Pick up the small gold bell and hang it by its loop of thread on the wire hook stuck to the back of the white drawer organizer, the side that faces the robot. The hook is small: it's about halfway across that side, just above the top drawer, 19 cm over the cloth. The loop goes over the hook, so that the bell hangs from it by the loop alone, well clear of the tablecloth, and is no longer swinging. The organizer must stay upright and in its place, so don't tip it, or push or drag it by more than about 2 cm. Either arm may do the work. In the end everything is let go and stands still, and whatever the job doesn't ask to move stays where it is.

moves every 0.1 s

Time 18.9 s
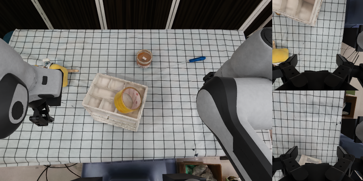C568 R565645293500600496506496400085e570557178 L440643290501600499505499400085e446557173

L500498513500497501466
L500497527500494502466
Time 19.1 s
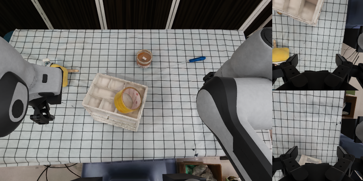C568 R565645293500600496506496400085e570557178 L440643293500600500509500400077e446556175

L502498547499489504469
L504500557498485505478
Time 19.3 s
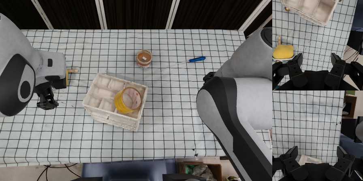C568 R565645293500600496506496400085e570557178 L441643303497600499518500402058e447552186

L507504561498482506488
L508506559497480507500
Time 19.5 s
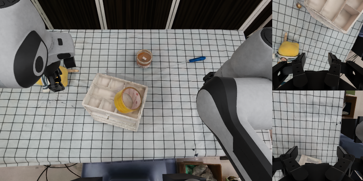C568 R565645293500600496506496400085e570557178 L443644316493600497532499405051e447550201

L510512556497477508500
L513515555496474508500
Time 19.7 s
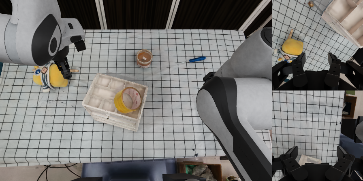C568 R565645293500600496506496400085e570557178 L445647327489599493549500413051e447550216

L516520552494472508500
L517522550493471508500
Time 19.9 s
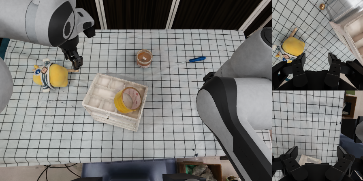C568 R565645293500600496506496400085e570557178 L449652337486598486567499426051e445553232

L520527547492470508500
L524530544491470507500
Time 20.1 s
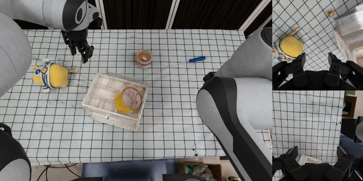C568 R565645293500600496506496400085e570557178 L453659347485596477583499444051e445560248

L527534538490470505500
L528536534491470504500
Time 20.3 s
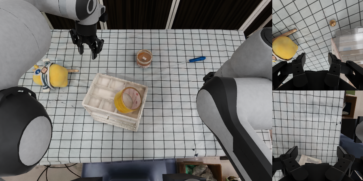C568 R565645293500600496506496400085e570557178 L459667354488594467593500464051e446570262

L530539525491472503500
L533541520491474502500
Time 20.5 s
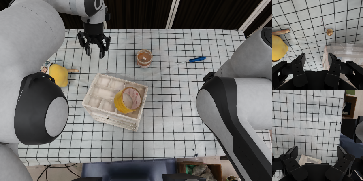C568 R565645293500600496506496400085e570557178 L466676358493591459599500484051e448581272

L531537512493479501500
L526532506495484500500
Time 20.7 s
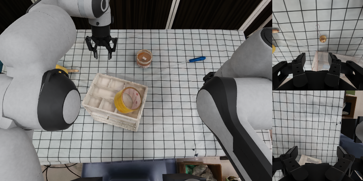C568 R565645293500600496506496400085e570557178 L472684360499589454600500499051e450590278

L518520500497490500500
L513513499498495499500
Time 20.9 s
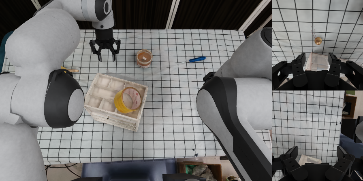C568 R565645293500600496506496400085e570557178 L475687360502588453600500504051e450593280

L506506500
L502502500
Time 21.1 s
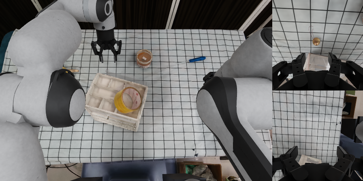C568 R565645293500600496506496400085e570557178 L476689360503588452600500506051e451594280

hold
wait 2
L500514497497501500500
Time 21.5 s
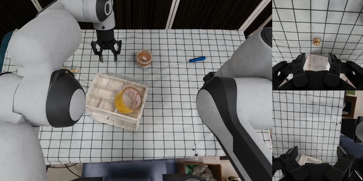C568 R565645293500600496506496400085e570557178 L476689360503588452600500506051e451594280

L500529493495502500500
L500528495496502500500
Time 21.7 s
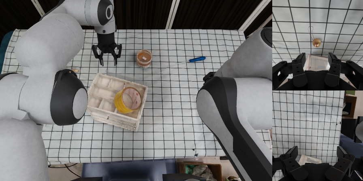C568 R565645293500600496506496400085e570557178 L476696358502585448600500504051e451598282

L500525494496502500500
L499520492496503501500
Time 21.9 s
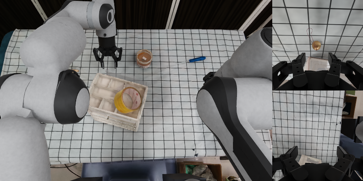C568 R565645293500600496506496400085e570557178 L476700356502584446600500503051e452601283

L499522491496502501500
L501522492
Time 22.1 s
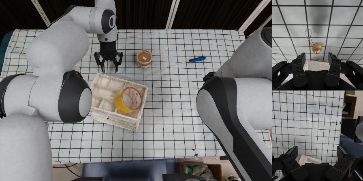C568 R565645293500600496506496400085e570557178 L476706354500583444600500501051e452603284

L500513493
L499512492
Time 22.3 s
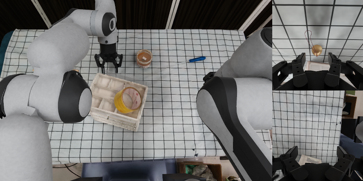C568 R565645293500600496506496400085e570557178 L476708353500583444600501501051e452603284

L500512493
L500510495499500499500
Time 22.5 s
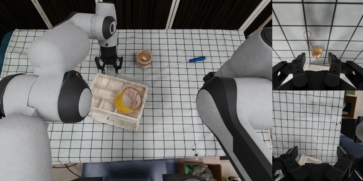C568 R565645293500600496506496400085e570557178 L476711351500583444600501501051e452603284

L500507496
L500507496
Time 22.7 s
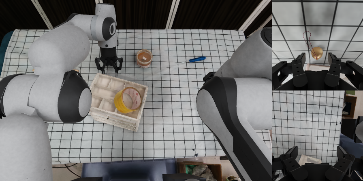C568 R565645293500600496506496400085e570557178 L476712351501582443600500501051e452603284

L500507496
L500506496
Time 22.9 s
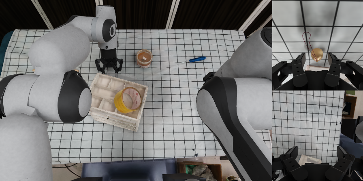C568 R565645293500600496506496400085e570557178 L476713350501582443600500501051e452603284

L500505496
L500503497500500500460
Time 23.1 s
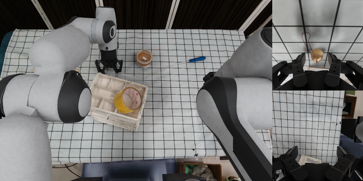C568 R565645293500600496506496400085e570557178 L476714349501582443600500501049e452603284

L500501498500500500460
L500500500500500500460
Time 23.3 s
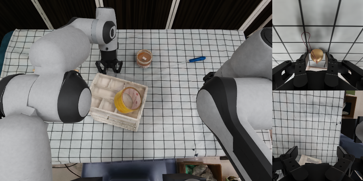C568 R565645293500600496506496400085e570557178 L476714349501582443600500501033e452603284

L500500500501500500462
L500500500500500500471
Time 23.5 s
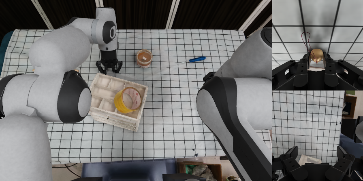C568 R565645293500600496506496400085e570557178 L476714349501582443600500501027e452602284

L500500499500500500473
L500500500500500500473
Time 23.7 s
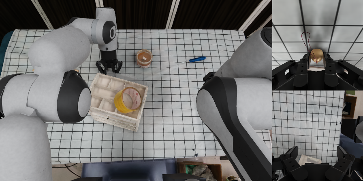C568 R565645293500600496506496400085e570557178 L476714349501582443600500501027e452602284

L500501500500500500473
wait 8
L499489506
L499479511
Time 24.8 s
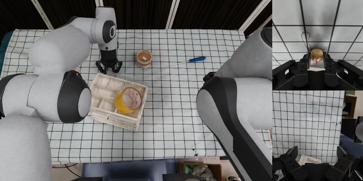C568 R565645293500600496506496400085e570557178 L476712350501582443600500501027e452602284

L493460517502501501490
L488451517503502502490
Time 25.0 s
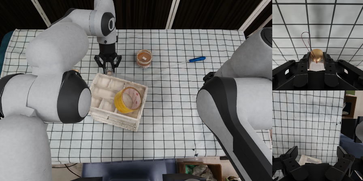C568 R565645293500600496506496400085e570557178 L475704354500583445600501501027e452600283

L481446511505504503490
L478448505506504503490
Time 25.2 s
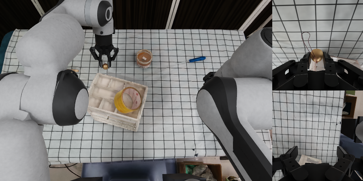C568 R565645293500600496506496400085e570557178 L472695356498585447600502498027e452597282

L474452496507504503490
L472454491508504503490
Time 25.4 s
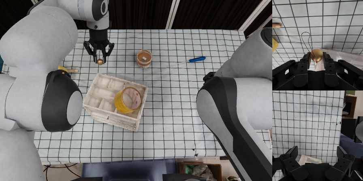C568 R565645293500600496506496400085e570557178 L465682356494588453600505495027e450586275

L470456484509505504490
L471458478509506504490
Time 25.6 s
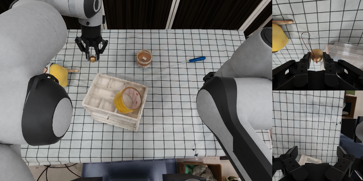C568 R565645293500600496506496400085e570557178 L459672353490591459599508492027e449575267

L472463471510506504490
L472465467510505504490
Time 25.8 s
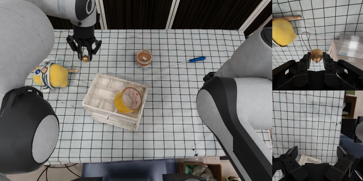C568 R565645293500600496506496400085e570557178 L455666349487592464599510489027e448568260

L474470460511506505490
L477472457511507505490
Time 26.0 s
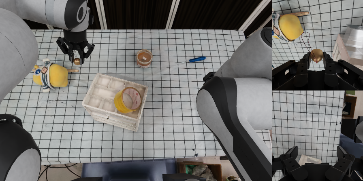C568 R565645293500600496506496400085e570557178 L448657339481595474598515485027e447558243

L484481460510506504490
L487487465508504503490
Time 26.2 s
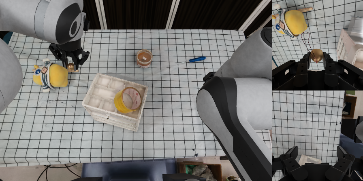C568 R565645293500600496506496400085e570557178 L445653331478596481597518483027e446553230

L489491470508504503490
L493494480505503503490
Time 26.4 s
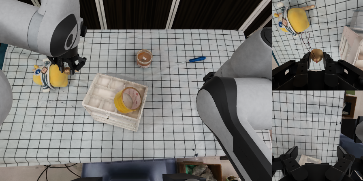C568 R565645293500600496506496400085e570557178 L444651325476596486596521481027e446551222

L495494477505503503490
L495495474506504504490
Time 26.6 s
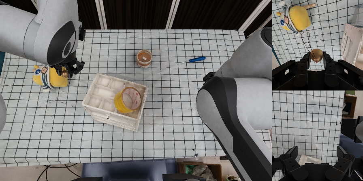C568 R565645293500600496506496400085e570557178 L443650322474596489595523480027e446550215

L495494464509505504490
L497494473506503502490
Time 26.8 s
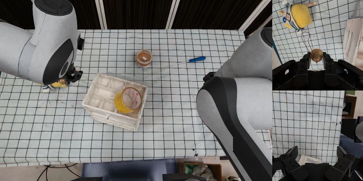C568 R565645293500600496506496400085e570557178 L442648314472596496594526478027e446549205

L499498476506503502490
L502501475506504503490
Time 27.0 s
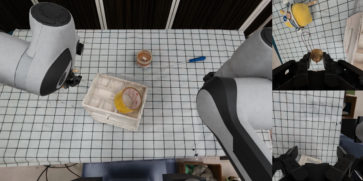C568 R565645293500600496506496400085e570557178 L442648310471596499593528477027e445550197

L503500462508504504490
L501498473506502503490
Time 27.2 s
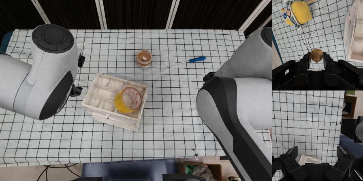C568 R565645293500600496506496400085e570557178 L443648302470595505592531476027e445552187

L503501479506503503490
L506506476506504504490
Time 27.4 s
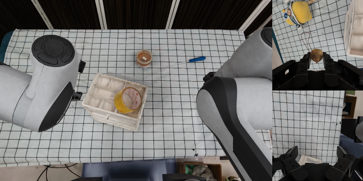C568 R565645293500600496506496400085e570557178 L444648299468594509591533475027e445555179

L509507464508504505490
L504502474506502503490
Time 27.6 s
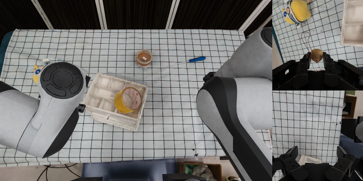C568 R565645293500600496506496400085e570557178 L446650292466593515589537474027e444559170

L507504480506502502490
L512509479506503503490
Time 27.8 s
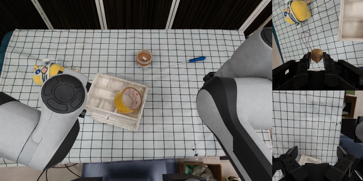C568 R565645293500600496506496400085e570557178 L447650288466592519589538474027e442563163

L517512468508504504490
L509507477506503503490
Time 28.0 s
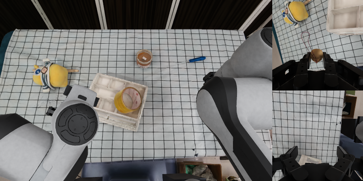C568 R565645293500600496506496400085e570557178 L451653282464590525587542473027e439569155

L510508483505502502490
L516512483505502503490
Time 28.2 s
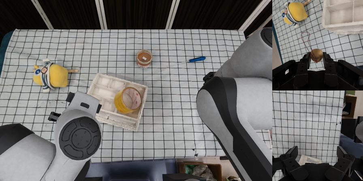C568 R565645293500600496506496400085e570557178 L453654279463589528586544473027e434572153

L522517475507504504490
L515510482506503502490e334513595
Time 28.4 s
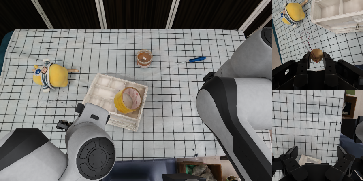C568 R565645293500600496506496400085e570557178 L457656275463588531585546473027e418573158

L516513486507503502490e337524642
L523522487509504504490e367537675
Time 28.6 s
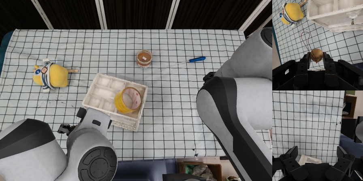C568 R565645293500600496506496400085e570557178 L458657272463587532584546473027e397575173

L529527486511505504490e401546692
L528526488510504503490e434542672
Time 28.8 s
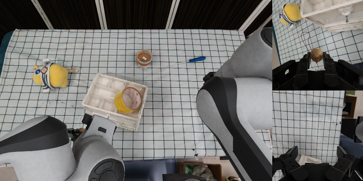C568 R565645293500600496506496400085e570557178 L461660270462585535583548473027e384579192

L529527493510504503490e471523642
L528526497509504503490e501502604
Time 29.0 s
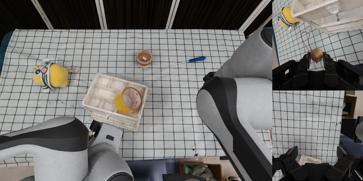C568 R565645293500600496506496400085e570557178 L466665268462583541581551473027e379583214

L522520500507503502490e518486560
L511510504504501501490
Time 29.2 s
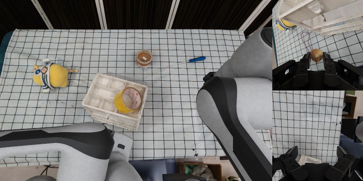C568 R565645293500600496506496400085e570557178 L471669268461580545580554473027e383580227

L504504507
L504505504502501500490
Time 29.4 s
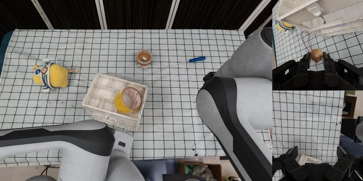C568 R565645293500600496506496400085e570557178 L471669269461580545580554473027e385578226

L507505501503501501490
L507504501503501500490
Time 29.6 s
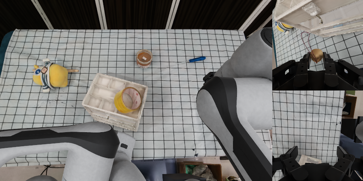C568 R565645293500600496506496400085e570557178 L472671268461579546579555473027e387576227

L507504502e510494511
L505504502502500500490e508496510
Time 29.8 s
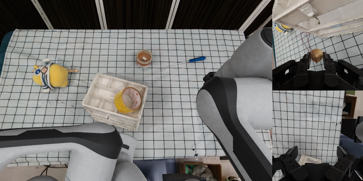C568 R565645293500600496506496400085e570557178 L474672268461579547579555473027e389574229

L504502502
L503500502
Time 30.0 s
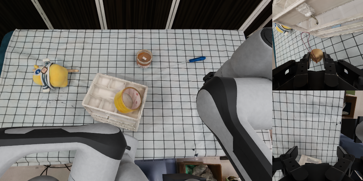C568 R565645293500600496506496400085e570557178 L474672268460578548579556474027e390573231

L501499502
hold
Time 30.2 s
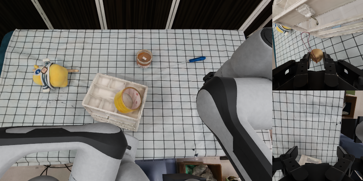C568 R565645293500600496506496400085e570557178 L474672269460578548579556474027e391573231

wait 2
L502503504498501497490
L505507507494502494490
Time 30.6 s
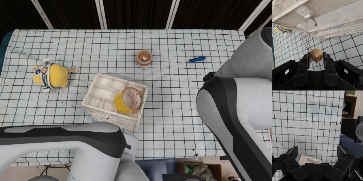C568 R565645293500600496506496400085e570557178 L475673269463580546580553472027e389574230

L505510509491501493490
L505509510492501494490
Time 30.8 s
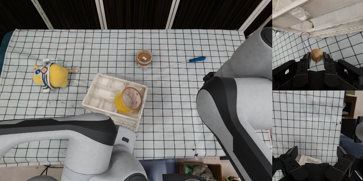C568 R565645293500600496506496400085e570557178 L476675271467585541583547468027e386577230

L506508510496501497490
L505508511
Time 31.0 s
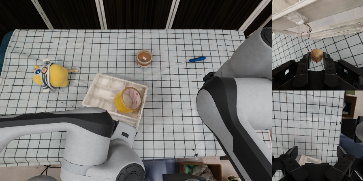C568 R565645293500600496506496400085e570557178 L477677273469587539583544467027e387577230

L503508509
L503508507
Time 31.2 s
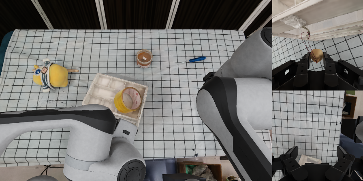C568 R565645293500600496506496400085e570557178 L478678275469587539583545467027e389576231

L501509504
L500511503
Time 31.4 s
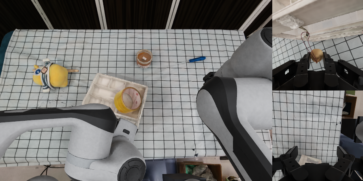C568 R565645293500600496506496400085e570557178 L477680275469587539583544467027e390575232

L500511506504501499490
L500511509507502499490e506496504
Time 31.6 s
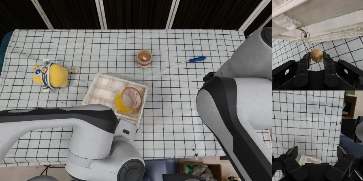C568 R565645293500600496506496400085e570557178 L478682277470586542583545467027e391574232

L499512511508502499490
L499510511507501499490
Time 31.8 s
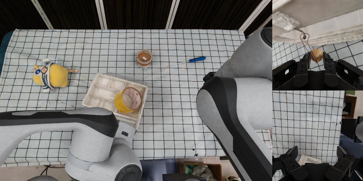C568 R565645293500600496506496400085e570557178 L477684279471583547583546469027e392573233

L501507509506501499490
L501505507505501499490
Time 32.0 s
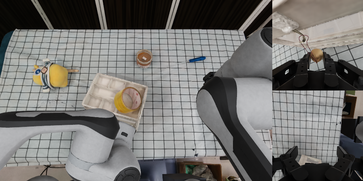C568 R565645293500600496506496400085e570557178 L477685281472582551583547470027e393572233

L500505507504501499490
L500504507504501500490
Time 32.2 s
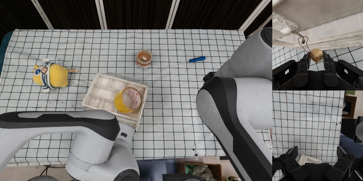C568 R565645293500600496506496400085e570557178 L477686282473581553583547471027e394571233

L500504506504501500490
L501504506504501500490
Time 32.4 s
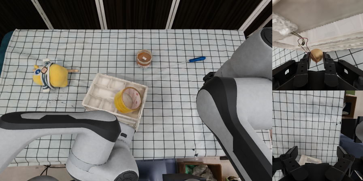C568 R565645293500600496506496400085e570557178 L477687283474579556583548471027e396570233

L500504507504501499490
L500502506
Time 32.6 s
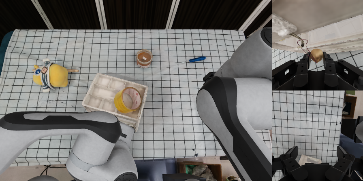C568 R565645293500600496506496400085e570557178 L477687284474578558583548472027e397570234

L500501503
Le506495499
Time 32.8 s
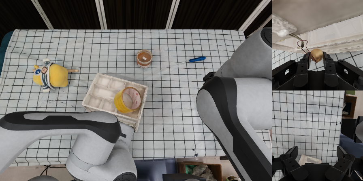C568 R565645293500600496506496400085e570557178 L477688285475577558583548472027e397569234

Le506495499
hold
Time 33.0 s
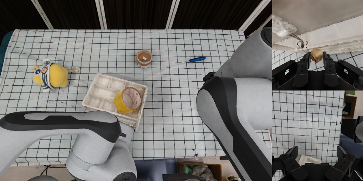C568 R565645293500600496506496400085e570557178 L477688285475577558583548472027e398569233

hold
hold
hold
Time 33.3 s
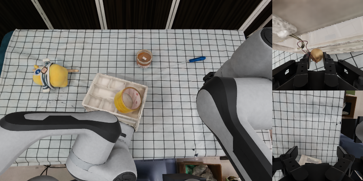C568 R565645293500600496506496400085e570557178 L477688285475577558583548472027e398568233

L501500500500499500524
L501500500500500500524
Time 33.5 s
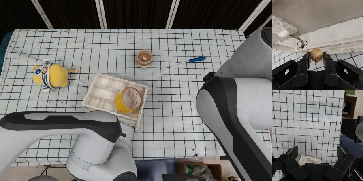C568 R565645293500600496506496400085e570557178 L477688285475577558583548473030e398568233

L500500500500500501524
L499500500500500500517
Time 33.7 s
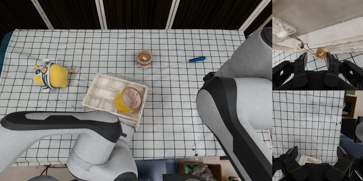C568 R565645293500600496506496400085e570557178 L477688285474577558583548472047e398568233

L500500500500500500508
hold
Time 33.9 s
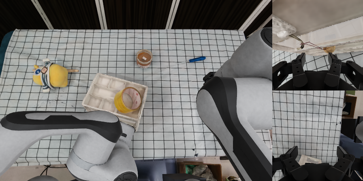C568 R565645293500600496506496400085e570557178 L477688285474577558583548472051e398568233

hold
hold
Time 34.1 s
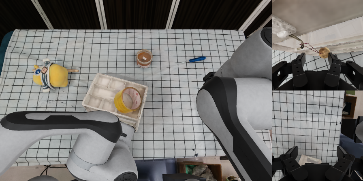C568 R565645293500600496506496400085e570557178 L477688285474577558583548472051e398568233

hold
hold
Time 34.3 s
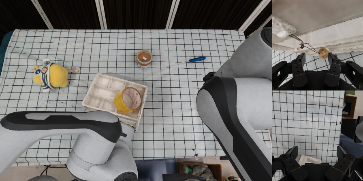C568 R565645293500600496506496400085e570557178 L477688285474577558583548472051e398568233

hold
hold
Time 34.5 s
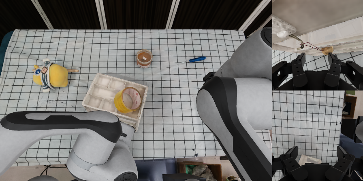C568 R565645293500600496506496400085e570557178 L477688285474577558583548472051e398568233

L499497486495500501500
L498495476490500503500
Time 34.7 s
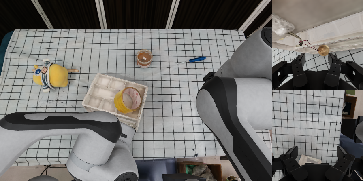C568 R565645293500600496506496400085e570557178 L477687282474580554582548470051e397569233

L497494479492499502500
L498486476492499503500
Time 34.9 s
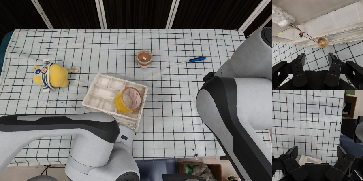C568 R565645293500600496506496400085e570557178 L477686277472582550582547468051e393572232

L500479464488500504500
L500482473492500502500
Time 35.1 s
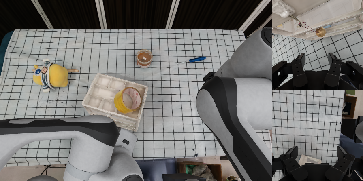C568 R565645293500600496506496400085e570557178 L477681270470585543581547464051e389575231

L499494493e490512504
L499503500e500501503
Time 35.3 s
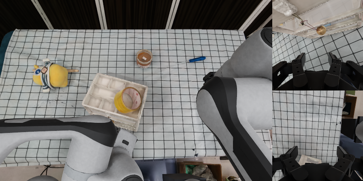C568 R565645293500600496506496400085e570557178 L477681270470586542581546464051e387578232

hold
hold
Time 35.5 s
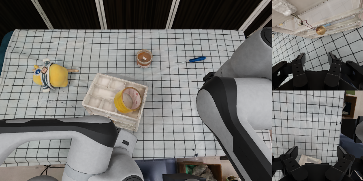C568 R565645293500600496506496400085e570557178 L477681270470585542581546464051e387578232

Le502497498
Le502497498
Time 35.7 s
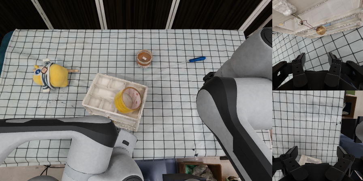C568 R565645293500600496506496400085e570557178 L477681270470585542581546464051e387578233

Le503495497
Le503495496
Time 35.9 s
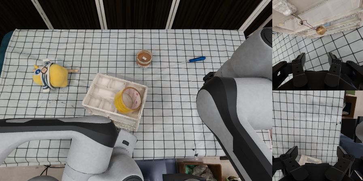C568 R565645293500600496506496400085e570557178 L477681270470585542581546464051e387578233

Le503495496
Le503495496
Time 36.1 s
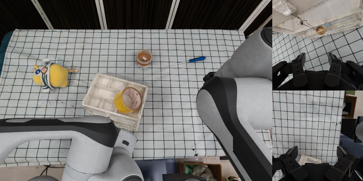C568 R565645293500600496506496400085e570557178 L477681270470585542581546464051e387578233

Le504494496
Le504494495
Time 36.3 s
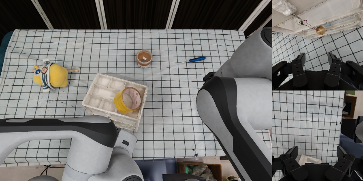C568 R565645293500600496506496400085e570557178 L477681270470585542581546464051e386579233

Le504494495
Le504494495
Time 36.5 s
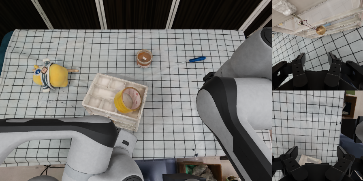C568 R565645293500600496506496400085e570557178 L477681270470585542581546464051e386579233

Le504494495
Le504494495
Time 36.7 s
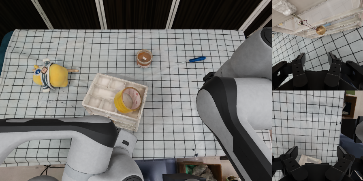C568 R565645293500600496506496400085e570557178 L477681270470585542581546464051e386579233

Le504494495
Le504494495
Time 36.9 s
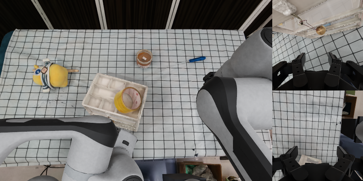C568 R565645293500600496506496400085e570557178 L477681270470585542581546464051e386579233

Le504494495
done
